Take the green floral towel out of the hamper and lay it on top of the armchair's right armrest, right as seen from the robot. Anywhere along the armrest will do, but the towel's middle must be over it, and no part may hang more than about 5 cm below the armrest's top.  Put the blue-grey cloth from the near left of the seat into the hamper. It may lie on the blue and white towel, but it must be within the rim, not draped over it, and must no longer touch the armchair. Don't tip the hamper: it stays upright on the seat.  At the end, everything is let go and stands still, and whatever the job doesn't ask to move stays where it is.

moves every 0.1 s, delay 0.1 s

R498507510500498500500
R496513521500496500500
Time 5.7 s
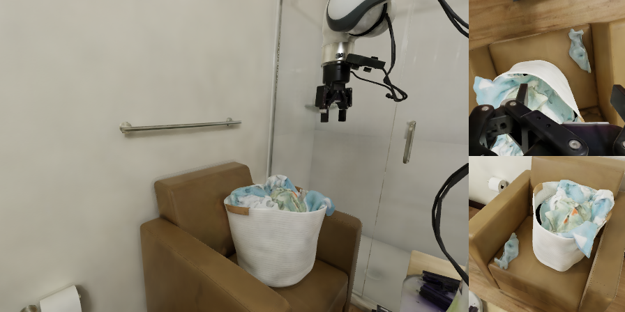C513 R576518425505600494418500443088e632449325

R494521533501493501500
R492525543501491501500
R492527546501490501500
R490526547501490501500
R489526547501489502500
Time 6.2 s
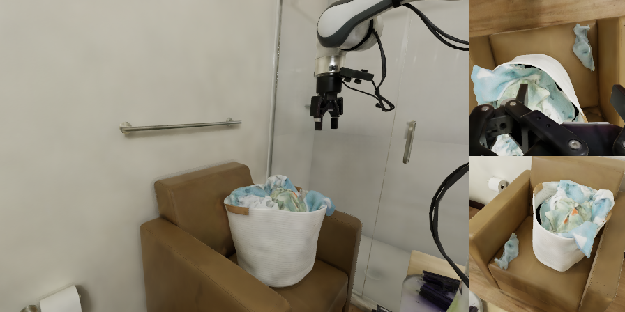C513 R574526435505600495422501437088e627448331

R488525547501489502500
R489518536500492502500
R489518536500492502500
R488518539500492503500
R487521543501490503500
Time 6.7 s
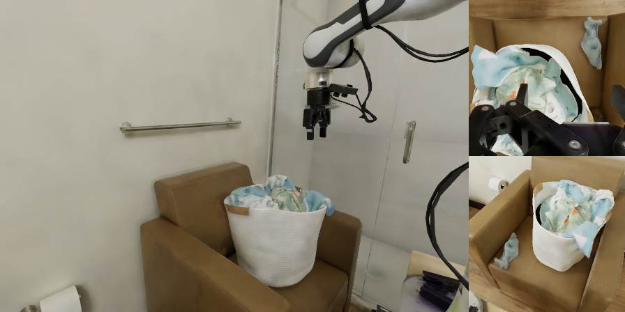C513 R572535448506600496429501430088e618448343

R489517535501492503500
R489519536501492503500
R489521538501492503500
R489523543501491503500
R491518536501493502500
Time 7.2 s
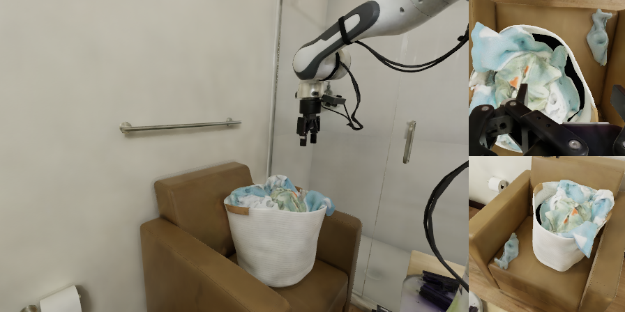C513 R569542460505600497436500423088e611450353

R492522537501492502500
R491525538501491503500
R491528541501490503500
R494522534501493503500
R494526534501492502500
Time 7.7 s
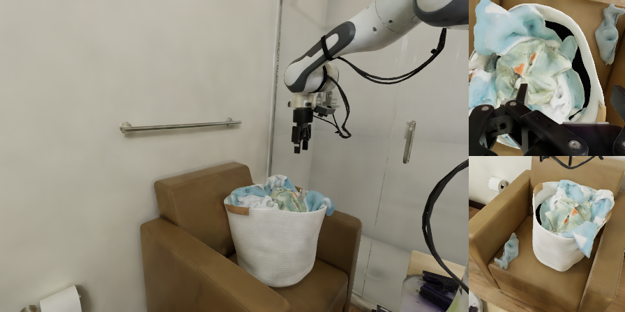C513 R566552471504600497444500417088e604455363

R493529534501491503500
R492533536502490503500
R494526529502493503500
R493530528501492503500
R492533527501491503500
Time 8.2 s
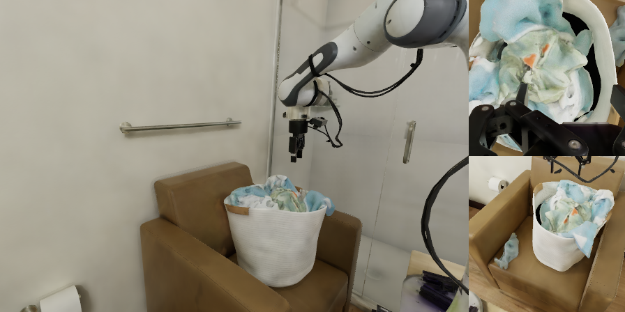C513 R565563480504600498451500413088e598461372

R492537528502490503500
R493530524502492503500
R494529521502493503500
R494525518501494503500
R494522517501494504500
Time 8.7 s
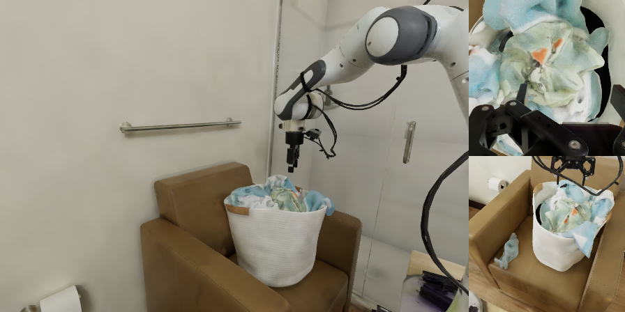C513 R563575486504600498459500409088e594467379

R494520515501494504500
R495517514502495503500
R495512512502496503500
R495509510502497503500
R495508509501497503500
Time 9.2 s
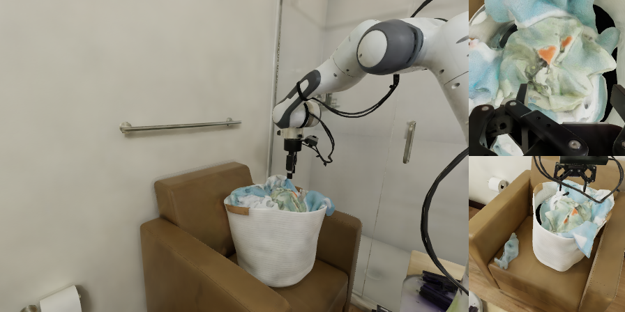C513 R563582489503600498464500407088e592471383

R496508509501497503500
R496508509501497503500
R496509510502497503500
R496508509502497503500
R496505508502498503500
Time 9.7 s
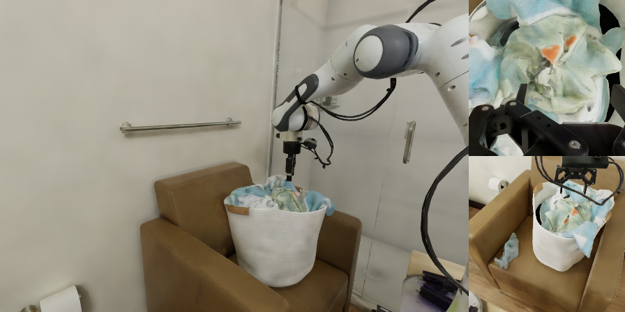C513 R563585490503600499466500406088e592472385

R496502506501499504500
R496500506501499504500
R497499506501499503500
R497499505501499503500
R498500504
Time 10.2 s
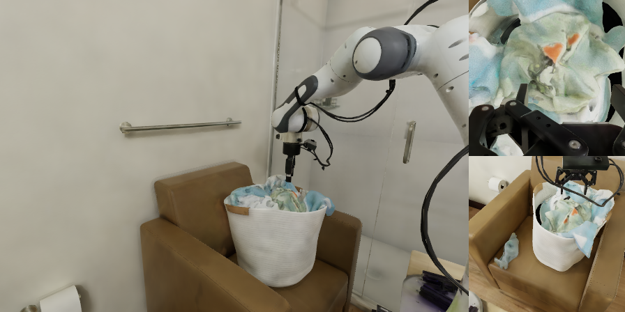C513 R562586491502600499467500406088e592473386

R498501503
hold
hold
hold
hold
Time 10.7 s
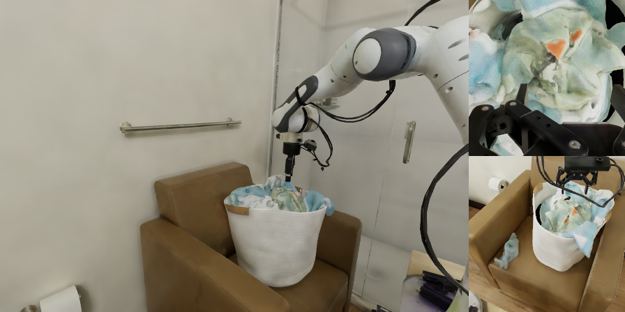C513 R561586492500600500467500405088e592474387

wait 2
R499510502495500502500
R498521505489501504500
R498531506486501505500
R499538507484501504500
R498539506488500503500
R496536504492500501500
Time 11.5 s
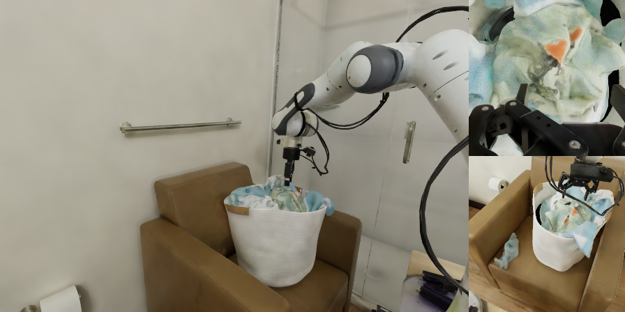C513 R561595494495599489466487407088e592481393

R494533500495499500500
R494529495497499500500
R495528494
R497528494
R498527495
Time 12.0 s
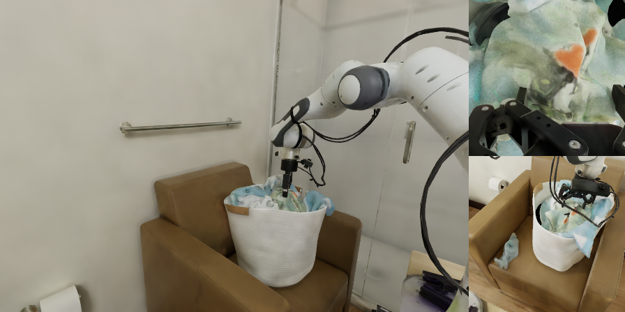C513 R560608493494598484467482407088e591490399

R499526495
R500519497
R501514498
R502512498500500499460
R502512498500500499460
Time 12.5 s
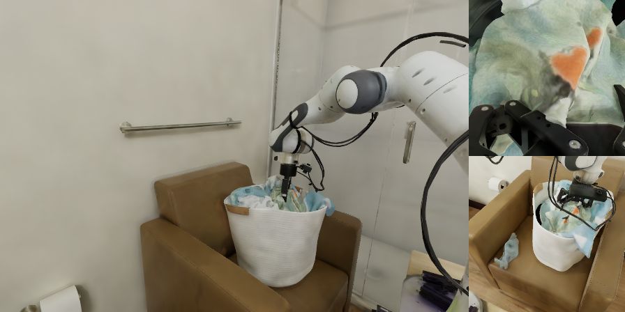C513 R559612492493598483467482407088e591492400

R502512498500500499460
R503512498500501499460
R503512498500501499460
R503512498500501499460
R503512498
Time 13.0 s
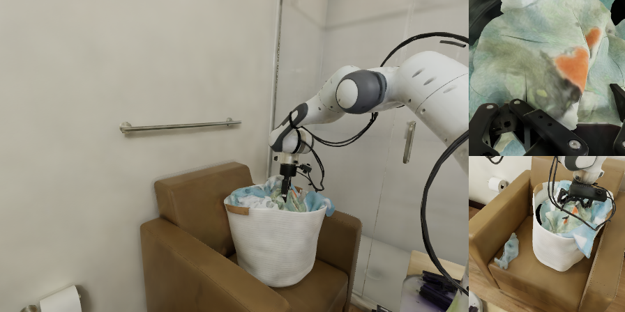C513 R558612492493598483467482407083e591492400

R503512498
R503512498
R503512498
R503508498
R503504498
R503501498
R503497498
R503494498
R503490498
R503488497
R503486496
R504485494499500498460
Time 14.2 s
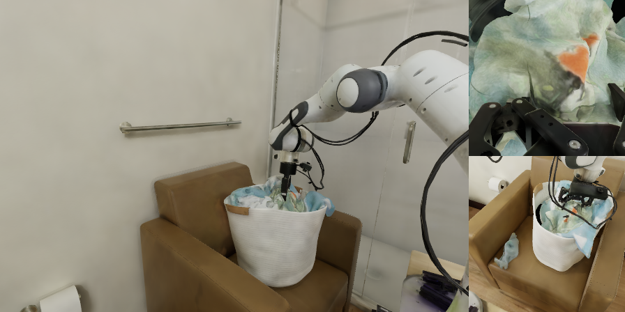C513 R558610494493598484467483407079e591491400

R504485493499500498460
R505485491498500498460
R506484490498500497460
R506483489497500497460
R506482488497500497460
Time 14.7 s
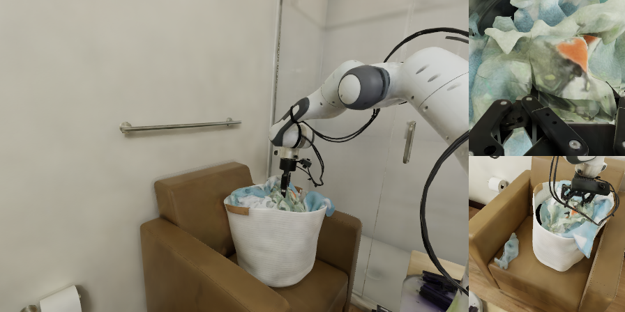C513 R558606495492599486468484407064e592489399

R506475487498499496460
R506467486498498496460
R506452485499496495460
R506439483500495495460
R507431484501494494460
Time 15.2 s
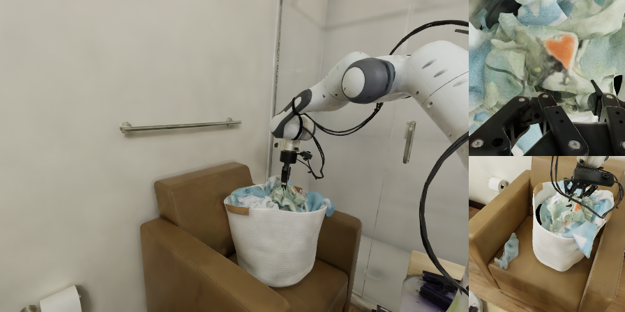C513 R557596496491599487469485406041e593485397

R509427484501494494460
R511439484501495494460
R512452484500496494490
R513472485499497494490
R513487486499498494490
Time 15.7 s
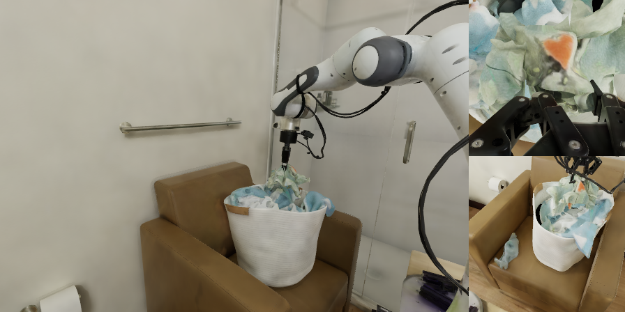C513 R556574496492599491474489404040e595476391

R512495487498499494490
R512498487498499494490
R512497488498499495490
R512497488499499495490
R509496489499499496490
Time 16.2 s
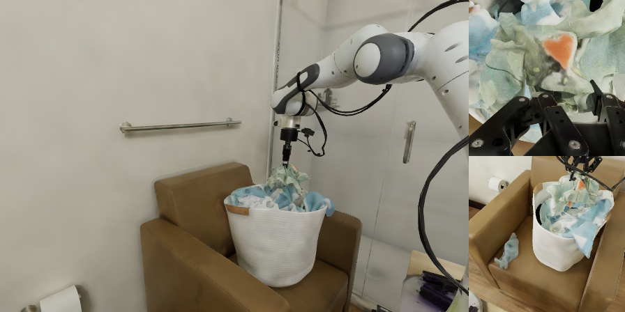C513 R557572495494599490475489404040e595475390

R506496491499500497490
R503496494
R501497497
hold
hold
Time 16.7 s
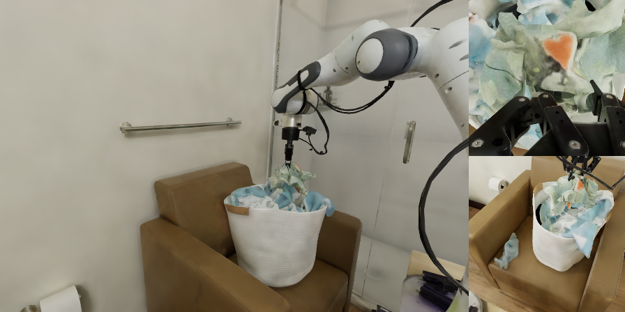C513 R559571492498599489476489404040e595473388

R499502502
R499502502
R499501502
R499501502
R499501502
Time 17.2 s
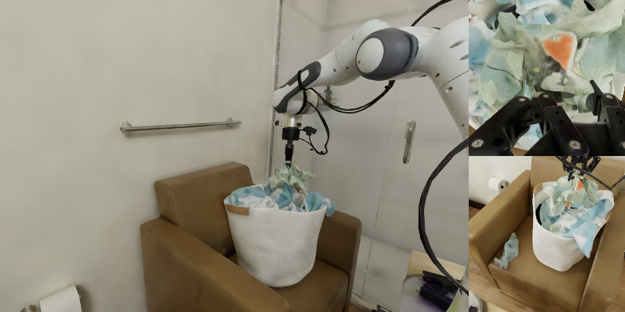C513 R559571492498599489475489404040e595473388

R499501502
R499501502
R499501502
R499501502
R499501502
R499501502
R499501502
R499501502
R499501502
R499500502
R499500502
R499500502
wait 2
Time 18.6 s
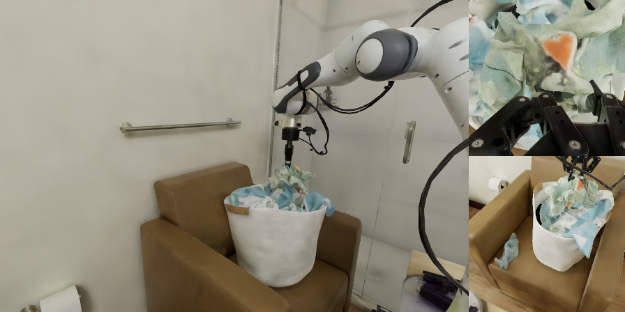C513 R559571492498599489475489404040e595474388

hold
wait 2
R507489502501496500490
R514479504501492500490
R529468506502485501490
R543459505501479502490
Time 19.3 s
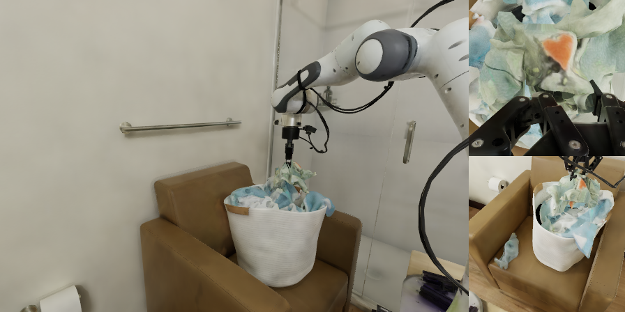C513 R561569494499600491477491403040e595473388

R552465503500477502490
R554473502500478502490
R550483501499479502490
R547493499499480501490
R546498499499480501490
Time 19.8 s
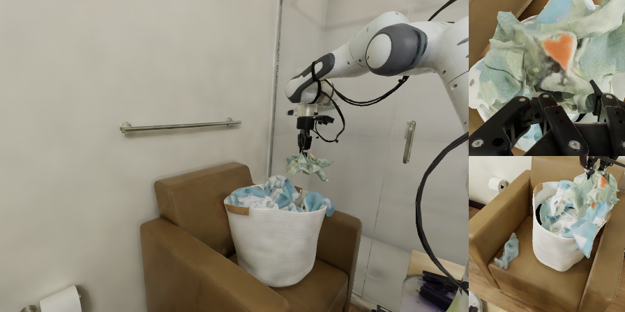C513 R579560500500600494500494400040e602471388

R546500499499480501490
R533500496499485502490
R534501497499485502490
R535502498500484502490
R541503500500482502490
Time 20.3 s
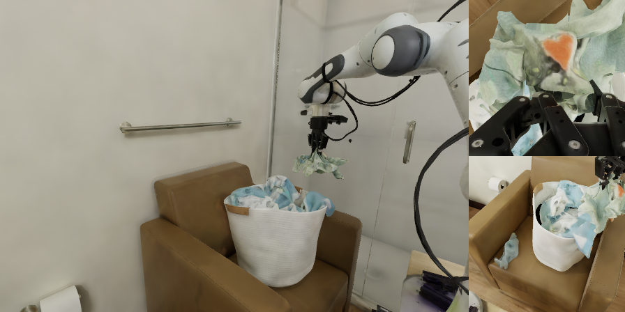C513 R594560503501600495518495402040e607471389

R532503499500486502490
R533507501501485502490
R534512503501483501490
R534514504502481501490
R531525505502480502490
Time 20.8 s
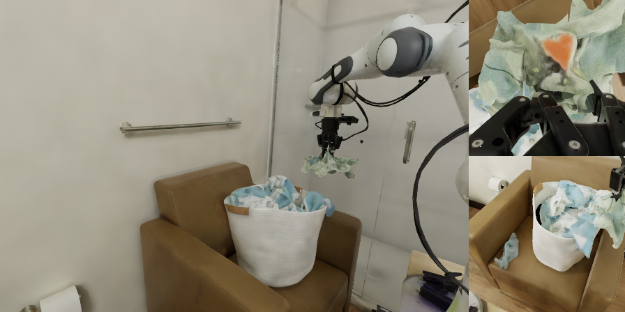C513 R608561505502600495535495406040e611471390

R527535504502478502490
R519535502502480502490
R511541500502481502490
R504544498502481502490
R500547497502481502490
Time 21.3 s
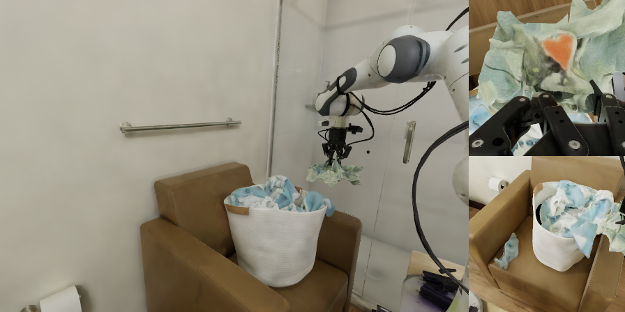C513 R617573507501600497554497416040e614474394

R500535496501485501490
R500535496501488501490
R500537497502489501490
R501538498502489502490
R501544497501492502490
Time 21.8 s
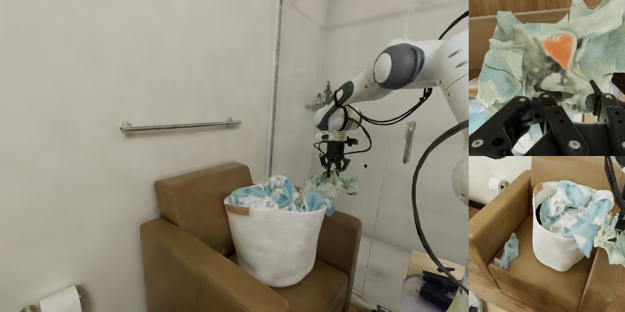C513 R617588507501600499566498425040e614478397

R501546497500494502490
R499541496500496502490
R496538495500496502490
R495533495500496502490
R495524495500496502490
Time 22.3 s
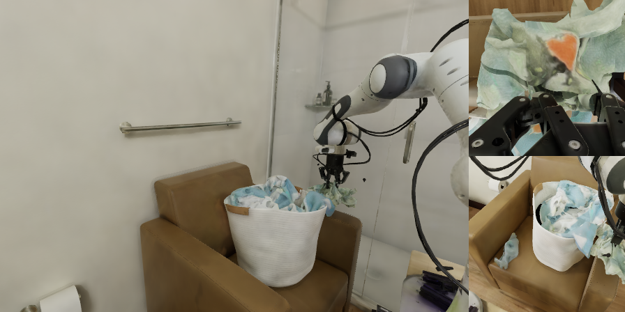C513 R617602508502600500568499427040e614484401

R498520496500497502490
R498518494499498502490
R498518493499498502490
R497516493499498502490
R499514496
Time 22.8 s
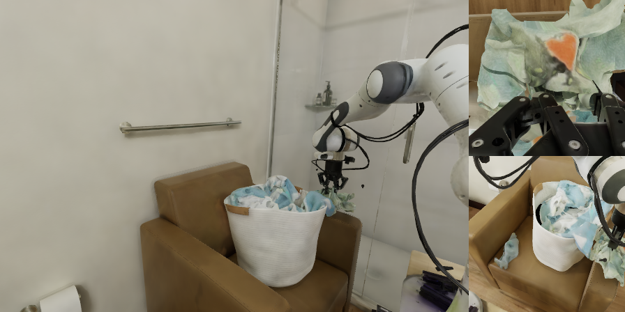C513 R617609508502600500569499428040e614487403

R499513497
R499515496
R499518496
R500518496
R500518496
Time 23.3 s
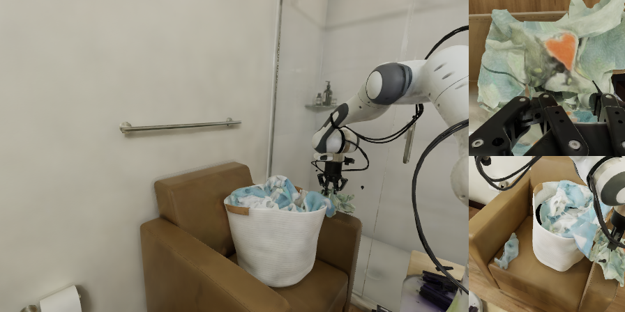C513 R617610508502600500569499428040e614487403

R500517495
R499517495
R499517495
R499517495
R499517494
R500517494
R500517494
R500509494
R500501494
R499495491
R498489489
R497492485
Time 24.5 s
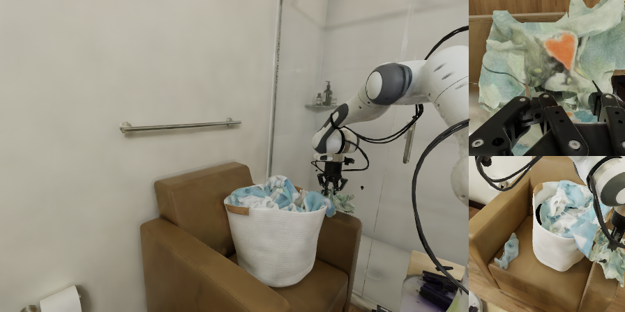C513 R617610509502600501569500428040e614487403

R495496481
R497502481
R498506483
R499509485
R499508486
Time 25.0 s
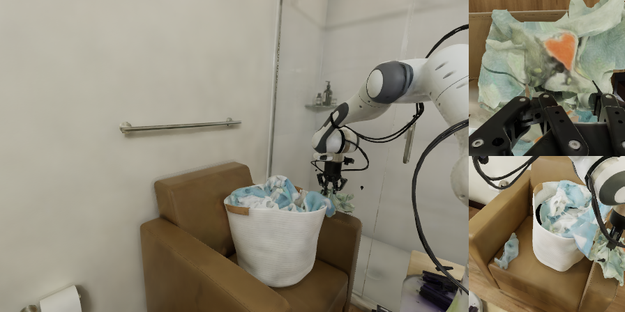C513 R616610508501600501569500428039e614486403

R500510486
R500513486
R500515487
R500517487
R500517487
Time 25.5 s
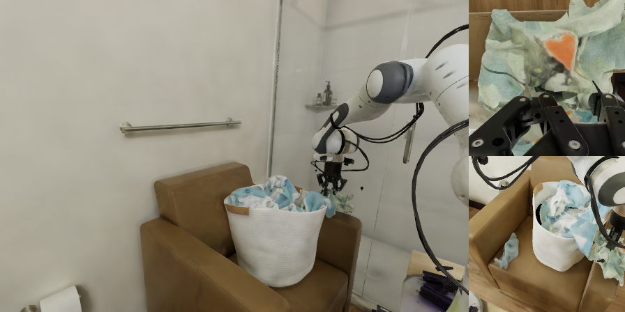C513 R616610508501600501569500428039e614486403

R500516487
R500516487
R500516487
R501516487
R501516487
R501516486
R501516486
R500510488
R500504490
R500504490498498501540
R500504490498498501540
R500504490498498501540
R500504490498498501540
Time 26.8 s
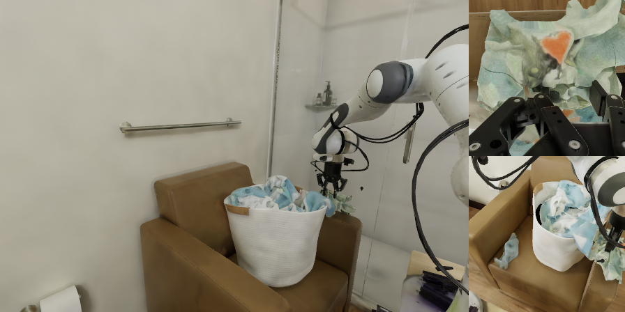C513 R615610508501600501570500428052e614486403

R501504490498499501531
R501503491498499501522
R501501494499499501512
R501498497
R500496499
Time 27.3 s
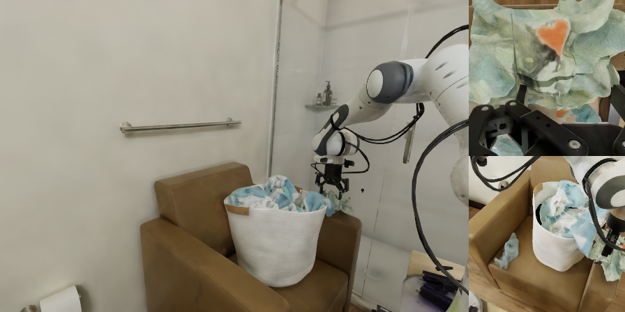C513 R616612505501600500570499429089e614486403

R499496499
R498496499
R498497499
R498498499
R499499499
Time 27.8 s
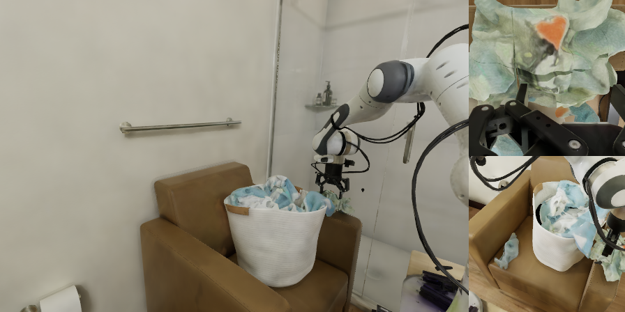C513 R616611505501600500571499429088e614486403

hold
hold
hold
hold
hold
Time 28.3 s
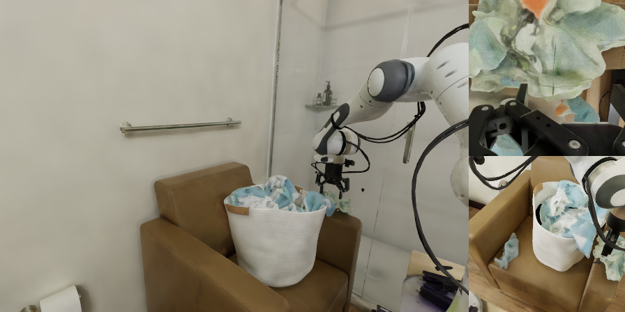C513 R616611505500600500570500429088e614485402

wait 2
R501487500500503500500
R501475500499507500500
R502454498499513500500
R502437497498519499500
R497430490498524499500
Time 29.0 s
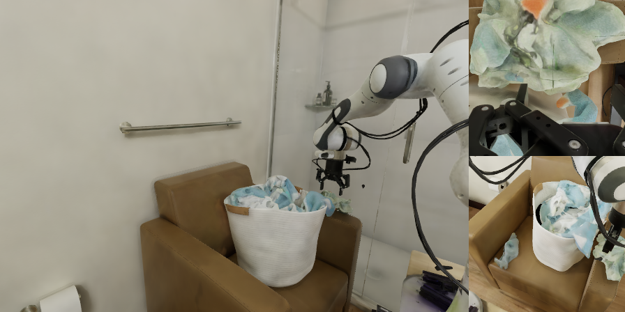C513 R616604505499600499566500425088e615482400

R491430483498527498500
R481447474498526498500
R475464466498525498500
R473479463498522498500
R473490460498520498500
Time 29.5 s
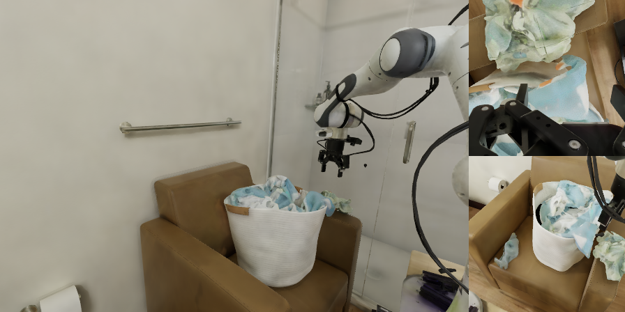C513 R610582499498600498543499410088e613471390

R473496460498519498500
R472498460499519498500
R480499471500515498500
R480499473502515498500
R479499473502516498500
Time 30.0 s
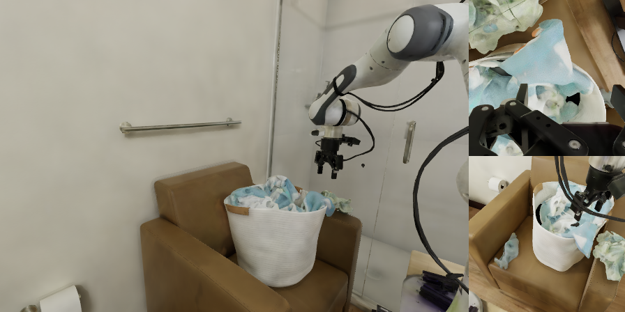C513 R600581485498600493526494404088e610464381

R475499470502517498500
R480498477503514498500
R478498476503514498500
R477497475503515498500
R473498471502517498500
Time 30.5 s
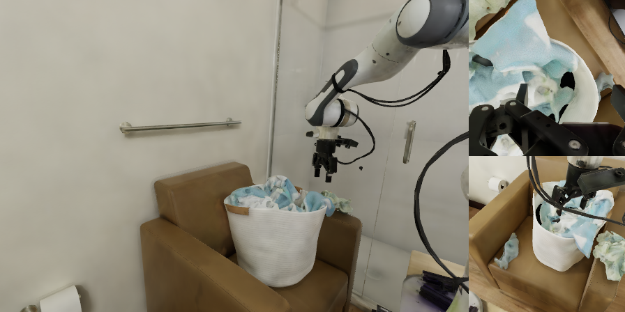C513 R591581473498600492512493401088e609459374

R479498479503514498500
R478498478503514499500
R476498476503515499500
R472498472503517499500
R477497479503514499500
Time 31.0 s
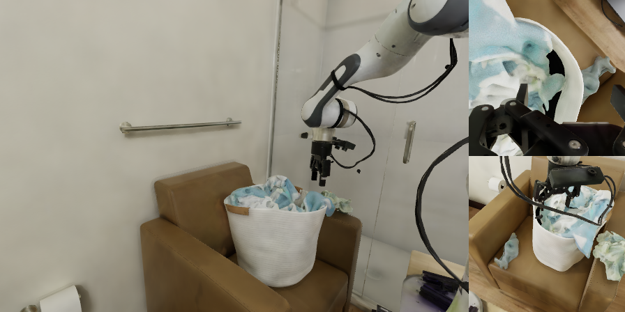C513 R582581462498600491497491400088e608456367

R475497478503514499500
R474496477503515499500
R470497473503517499500
R475497480503514499500
R474497479503514499500
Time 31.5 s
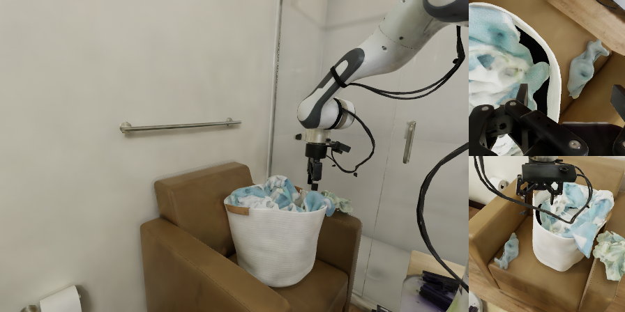C513 R572581450497600491482491402088e608453360

R473497478503515499500
R470498474503517500500
R475498481503514500500
R474500480503515500500
R473502479502516500500
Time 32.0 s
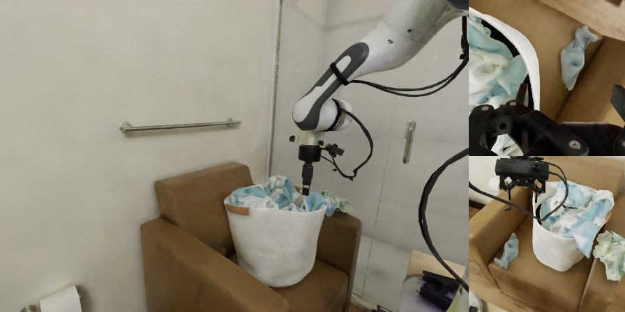C513 R563581439497600491468490406088e608451354

R468505475502518500500
R474504483503515500500
R473509483503516500500
R473513483502518500500
R472516483502519500500
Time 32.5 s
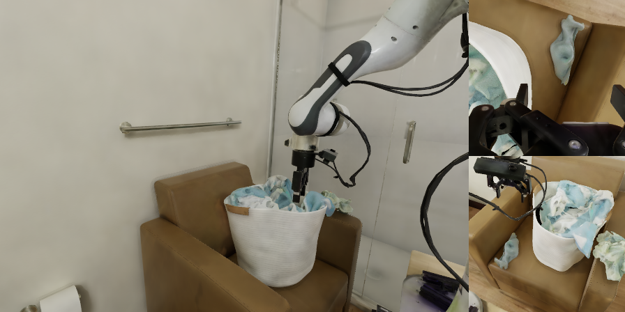C513 R555584429496599490453490412088e607451351

R471524483502515500500
R471531486503511500500
R471538488502508500500
R474544493502506500500
R476548497502505500500
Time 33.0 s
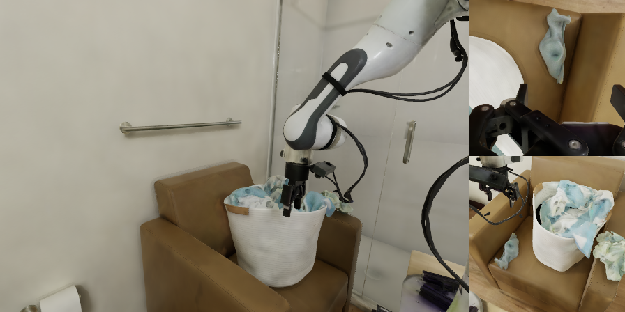C513 R547593419495599491443490419088e604452353

R478551500502504500500
R482540503502503500500
R483541506502503500500
R483542508502503500500
R481547509502503501500
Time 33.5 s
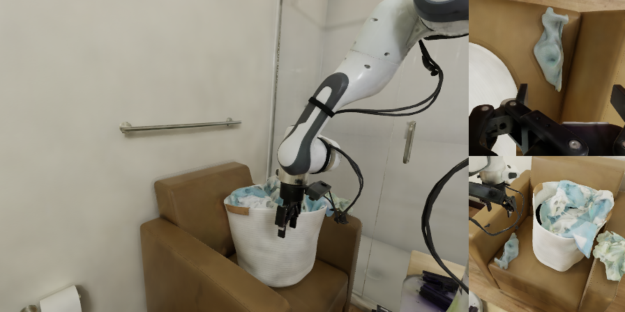C513 R544608416496600491442490419088e596456361

R482539510502503501500
R481543511
R482546512
R481551512
R483543511
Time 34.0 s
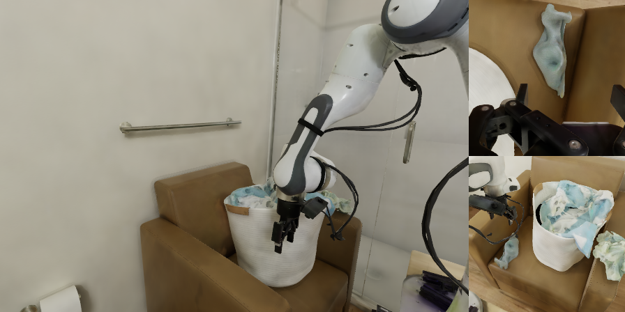C513 R542621415495600492440491421088e588463370

R483545511
R483547511
R482551511
R484544511
R484543511
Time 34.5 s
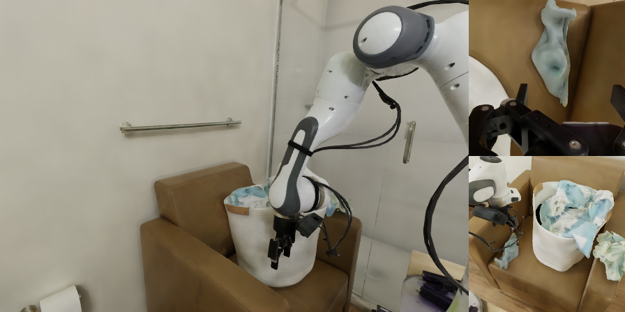C513 R540636415496600492439491421088e581473378

R485540512
R485537512
R486534511
R487530510
R488523510
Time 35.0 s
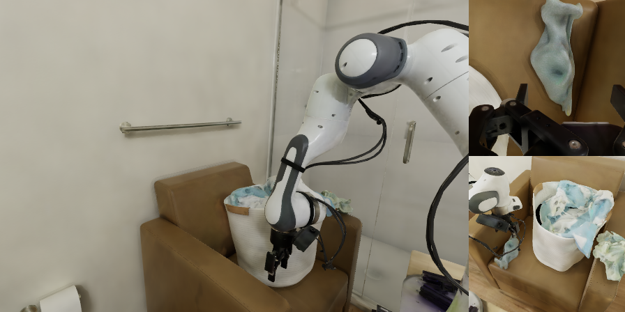C513 R538647415496600492439491421088e576482384

R489520510
R489518509
R490518509
R490518508
R490519508
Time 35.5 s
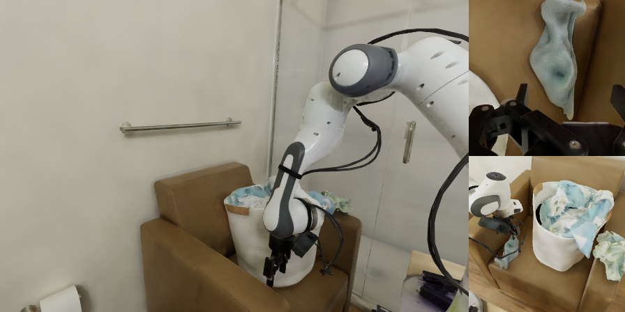C513 R537651415496600492439491421088e575486386

R490518508
R491515509
R491512509
R492510509
R492508508
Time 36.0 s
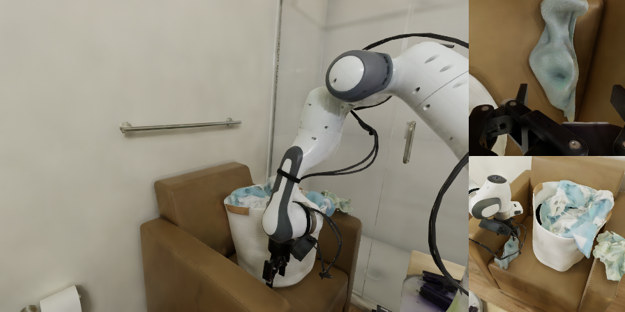C513 R537654415496600492439491421088e574489387

R492508508
R493508506
R495506504
R498504502
hold
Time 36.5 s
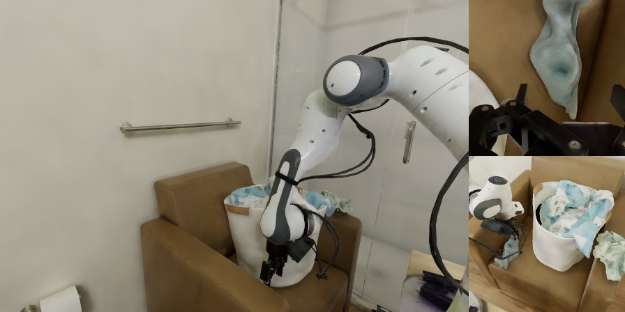C513 R535656417495600493439491421088e573491388

hold
R500498500
R501498500
R501498499
R501498499
R501498499
R501498499
R501498499
R501498499
R501498499
R501498499
R501498499
R501498499
R501498499
R501498499
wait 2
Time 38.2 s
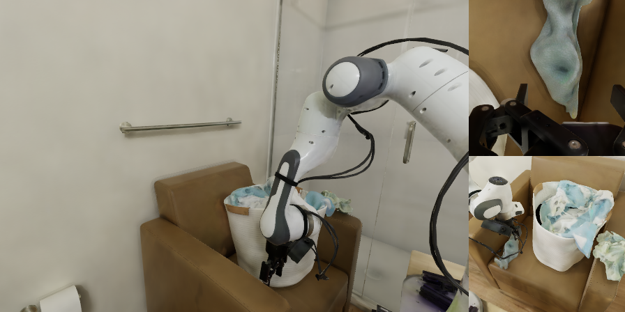C513 R535656418494600493439491421088e573491389

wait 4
R496511503
R492521505500499500500
R489532507
R486543509500499500500
R486547508
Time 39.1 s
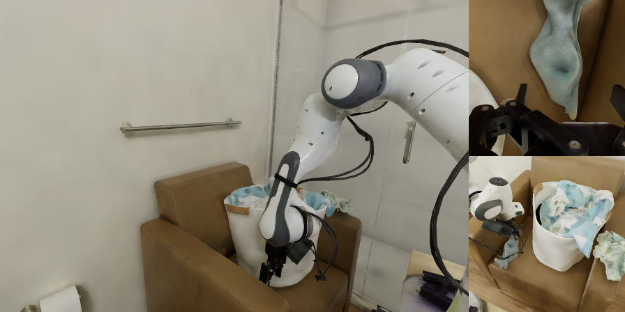C513 R534658418494600493440491420088e572493389

R486548508
R488546507
R489545506
R491544506
R492543505
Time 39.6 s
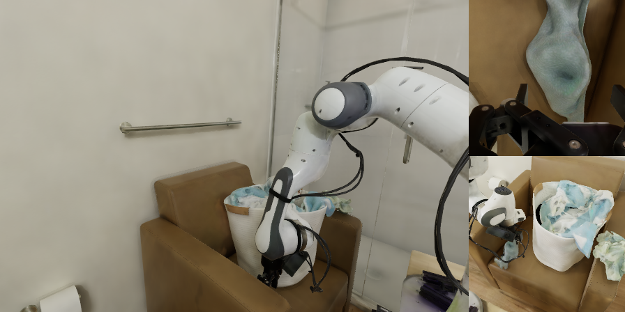C513 R531670418495599491441490420088e569505393

R493543505
R493544504
R493542504
R494540504
R495531505
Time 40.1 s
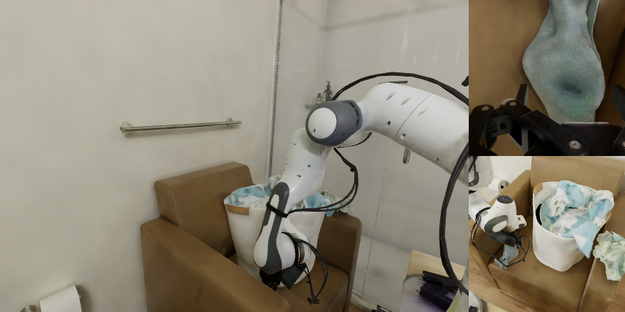C513 R530682417495599491441490420088e567515394

R495523505
R496516505502500500460
R497512505502500500460
R497511504502500500460
R498511503502500499460
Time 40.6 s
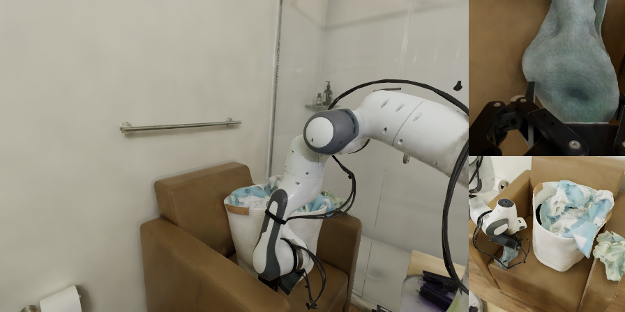C513 R529686418494599491441490420070e566520395

R499510502502500499460
R499510499501500499460
R500510498500501499460
R500510498500501500460
R500510498500501500460
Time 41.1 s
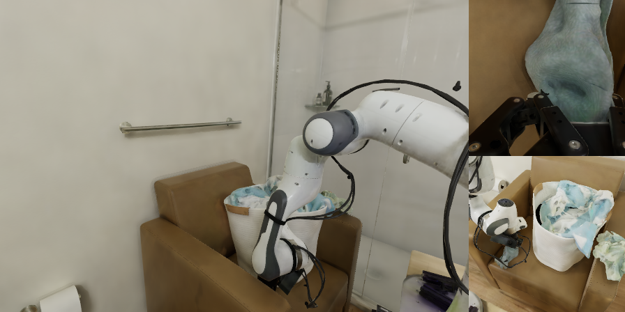C513 R529686419495600493442491419048e566520394

R500510498
R500510498
R500510498
R500510498
R500506498
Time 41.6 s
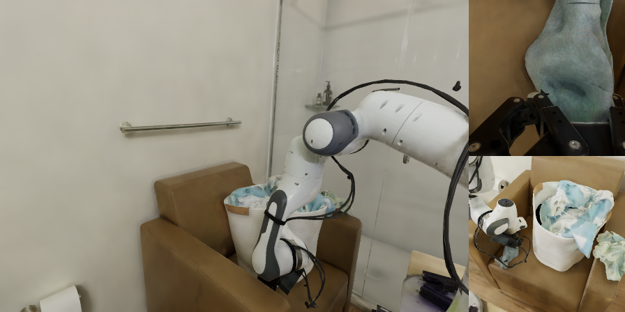C513 R529686419495600493442491419048e566520394

R501502498
R501498498
R501494499
R501490499
R502486499
R504475498
R506465497
R508445498
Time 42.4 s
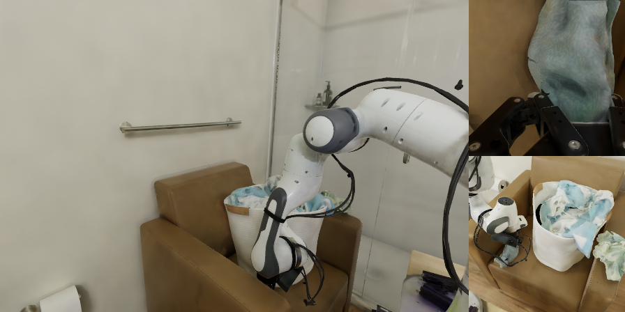C513 R528683421494600494442491419047e566517394

R510429498
R512416498
R515408497497502498490
R516429493497502498490
R517429492497502497490
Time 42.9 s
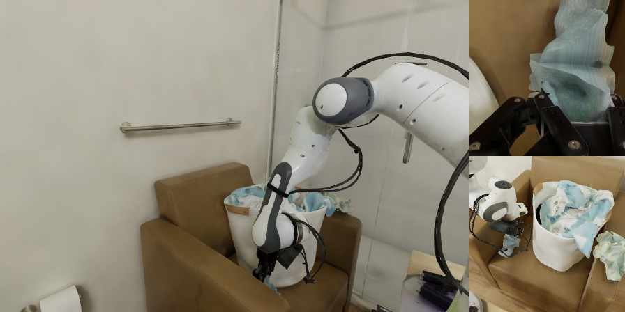C513 R527662424493600495443492418047e570499390

R518428492497502497490
R517421493497502497490
R516413495498502498490
R516408495498502498490
R516431492498502498490
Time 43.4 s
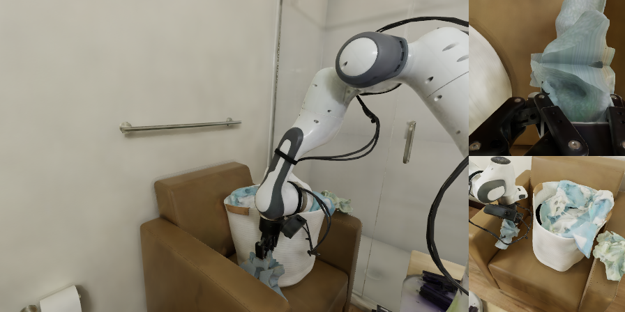C513 R529637425493600495443492418047e577479382

R516432492498502498490
R516432492498502498490
R515424495498502498490
R514416496499502498490
R514411496
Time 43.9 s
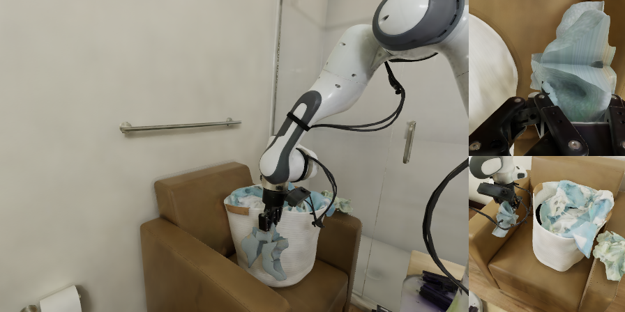C513 R531612426494600494443491419047e588463369

R515410495
R515412495
R514417495
R513422496
R510437497
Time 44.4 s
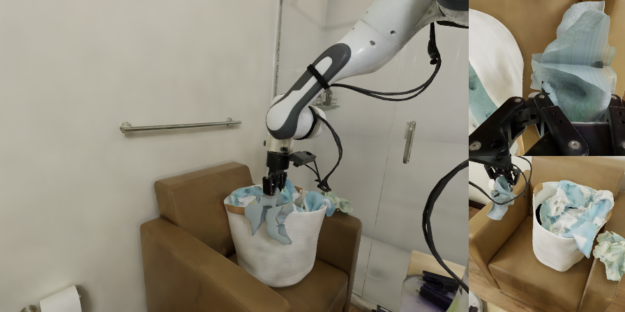C513 R533582428494600494442492419047e601453354

R508451498
R507470498
R505485498
R504493498498502499490
R504497498498502499490
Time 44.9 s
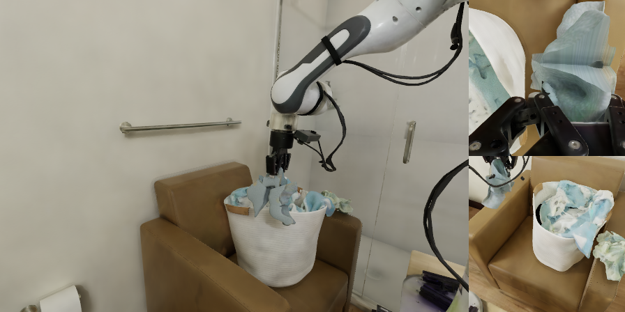C513 R535567428494600495442492419047e607450347

R503497498
R503496498
R502496498
R501496499
R500497499
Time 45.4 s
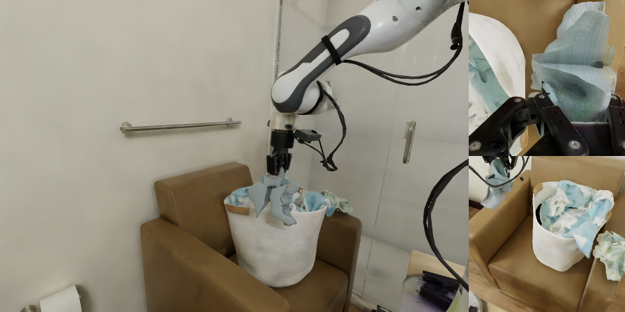C513 R536567427495600493441491420046e607450347

R500498499
hold
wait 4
R504495511
R508490522501500499490
R513486535
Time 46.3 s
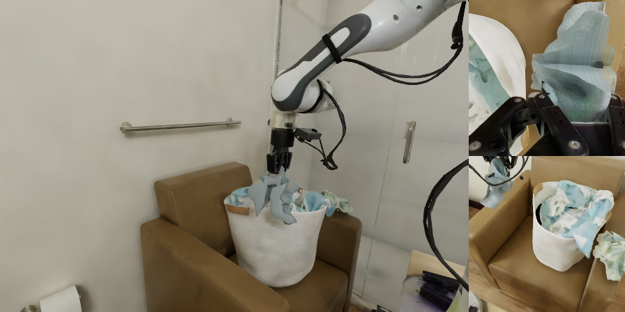C513 R536566428495600493440491420046e608450347

R515485544
R515486548501498499490
R510494537501497499490
R509499538501496498490
R509502541500496498490
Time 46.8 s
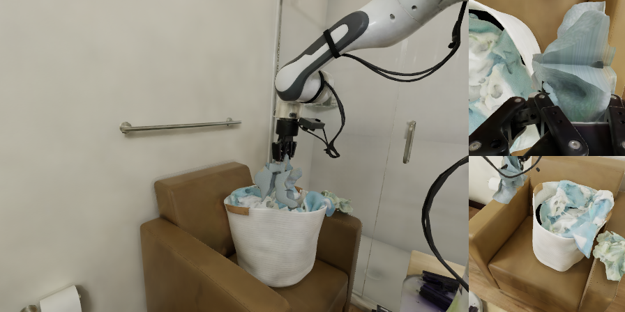C513 R542559441495600495438493422046e608450350

R511501547500496498490
R509502541500496498490
R510504543501496498490
R510506545501496498490
R511506549501496498490
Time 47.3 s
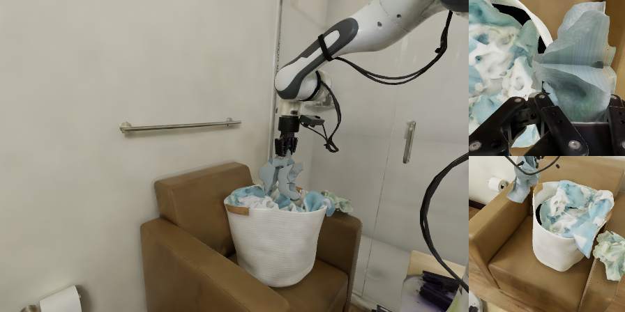C513 R547557454496600497438495422046e605452357

R509507541500496498490
R510507543500496498490
R510507546500496498490
R512507551501496498490
R509507543501496498490
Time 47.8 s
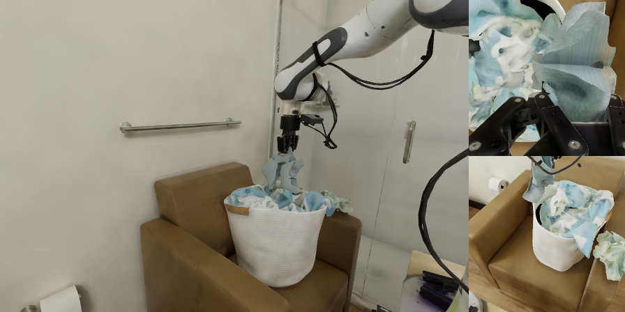C513 R552557468497600498438497422046e602456365

R510512543501496498490
R510517544501496498490
R511520548501496498490
R508518539500496498490
R507527535500496498490
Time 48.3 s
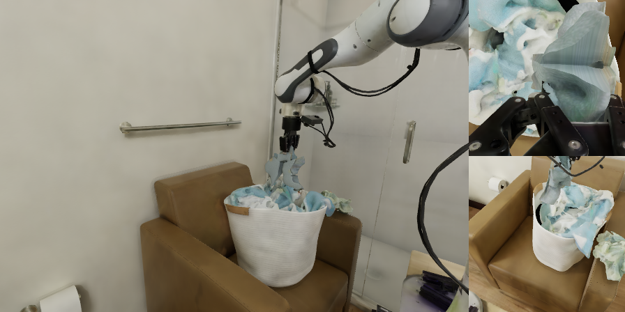C513 R557559482499600500438499422046e600461373

R504536531500496498490
R503539527500496499490
R501546523501496500490
R499551520501496500490
R496549516502496501490
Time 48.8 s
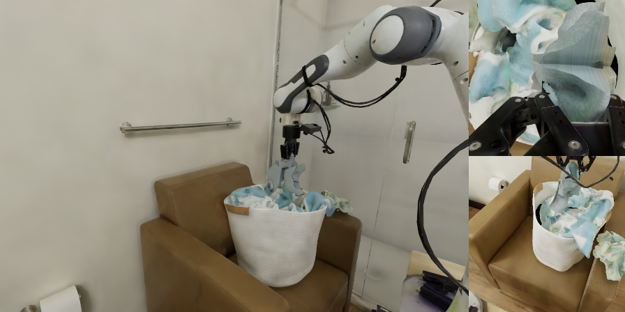C513 R560570489501600498438499421046e597467382

R495551513502496501490
R494553511502497502490
R494548508502497502490
R493547506502497502490
R493545505502497503490
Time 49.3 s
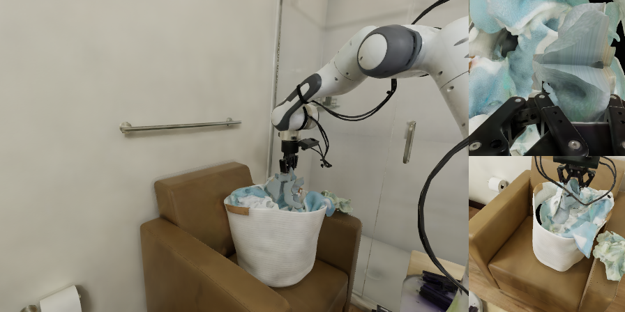C513 R561586492503600498438500421046e595473387

R493541504502497503490
R493538503501497503490
R493529502501497504490
R493526502501497504490
R493523503501497504490
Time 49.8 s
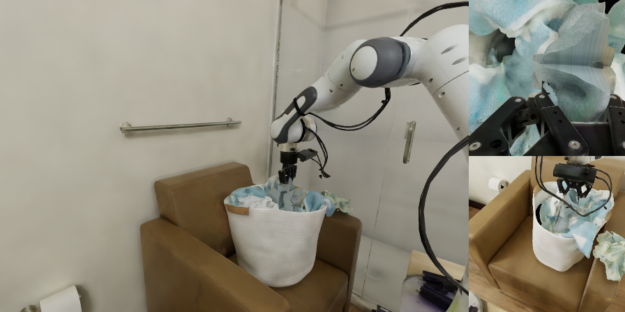C513 R560596492503600499439501421046e593478391

R495526501501497503490
R496527501501498503490
R497530500500498503490
R498532498499498503490
R499534497499498502490
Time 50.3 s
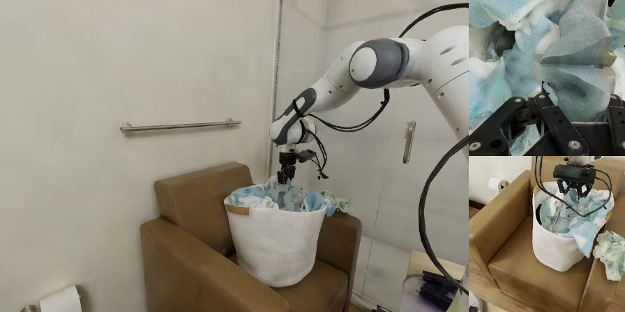C513 R559598493502600500439501421046e593478391

R497530500500497503490
R494522502501497503490
R493515503501497504540
R493511503502498504540
R493509504502498504540
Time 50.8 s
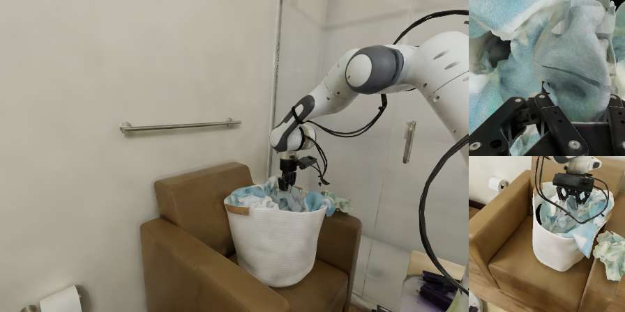C513 R560604492504600498439501421050e592481393

R493510503502498504534
R494510502501498504524
R495509501501498503515
R498507500500498502505
R499504500
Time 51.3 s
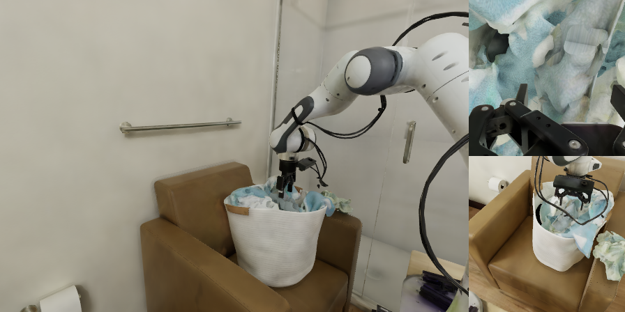C513 R559606493501600499440500420089e592482394

hold
hold
hold
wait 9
R500486499
R500474499
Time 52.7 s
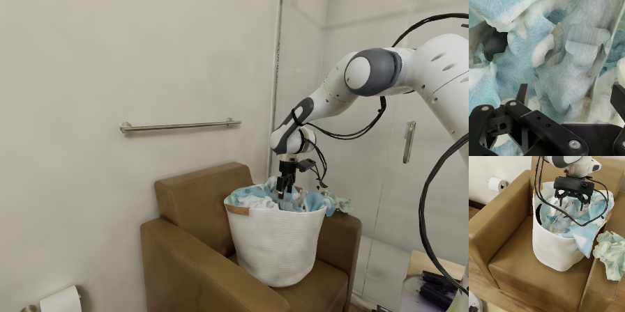C513 R559607493500600500441499419088e592482394

R501454498
R502439496
R506427492
R511423489
R520424483499501497500
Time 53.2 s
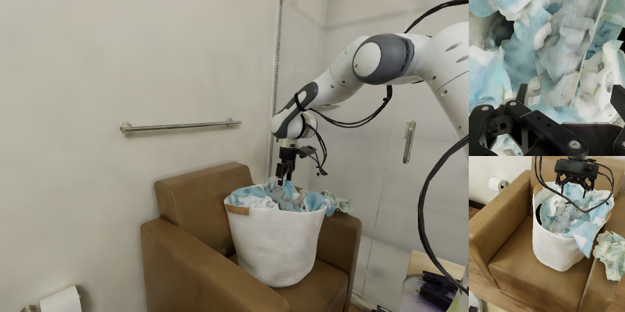C513 R557589494497600501441499419088e595475389

R527428478499501497500
R534438473499500496500
R538445468498500496500
R535459470498500496500
R530470474499500496500
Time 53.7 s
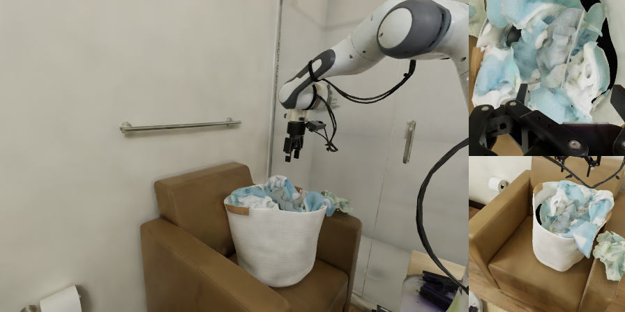C513 R564562489496600501440498420088e601464378

R522485480499499495500
R516496486499499495500
R512502490498499495500
R510504493499499496500
R510504495499499496500
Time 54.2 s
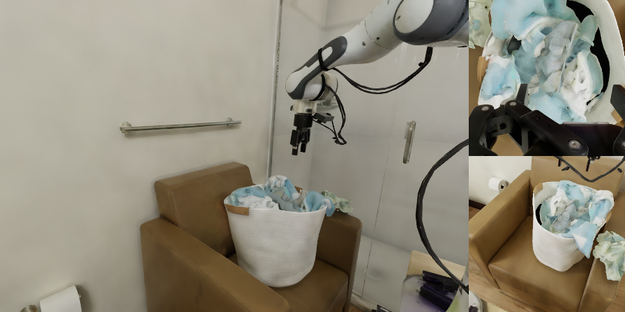C513 R568556484497600501440498420088e604459372

R509502496499499496500
R508501496499500497500
R505500497
R503499498
hold
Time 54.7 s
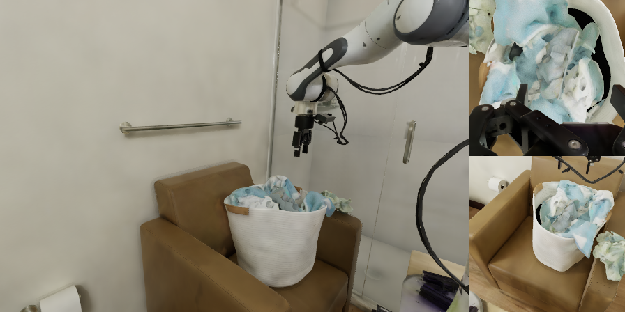C513 R570557484499600499441499419088e604459372

hold
hold
hold
hold
hold
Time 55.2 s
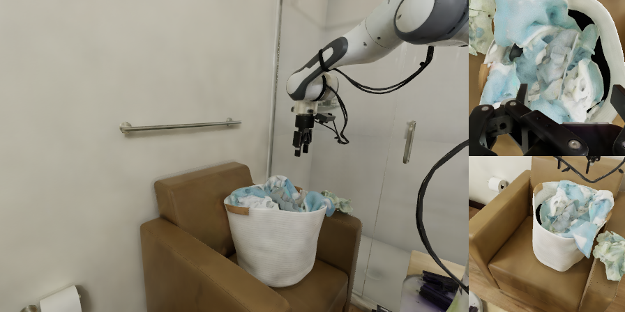C513 R570556483500600499441499419088e604459372

hold
hold
hold
hold
hold
hold
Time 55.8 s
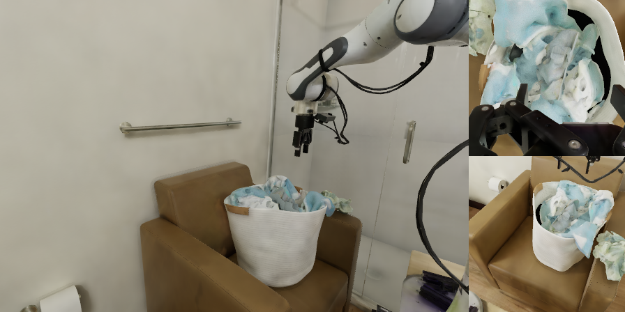C513 R570556483500600499440499420088e604459372

hold
hold
hold
hold
hold
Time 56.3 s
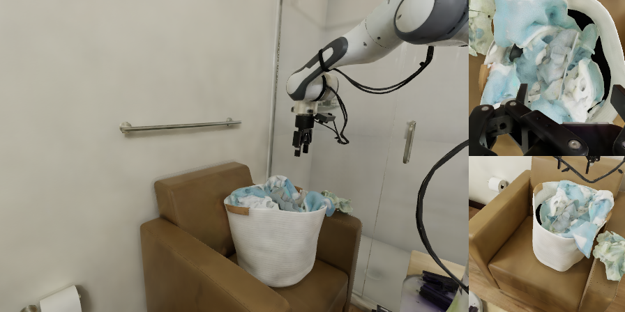C513 R570556483500600499440499420088e604459372

done
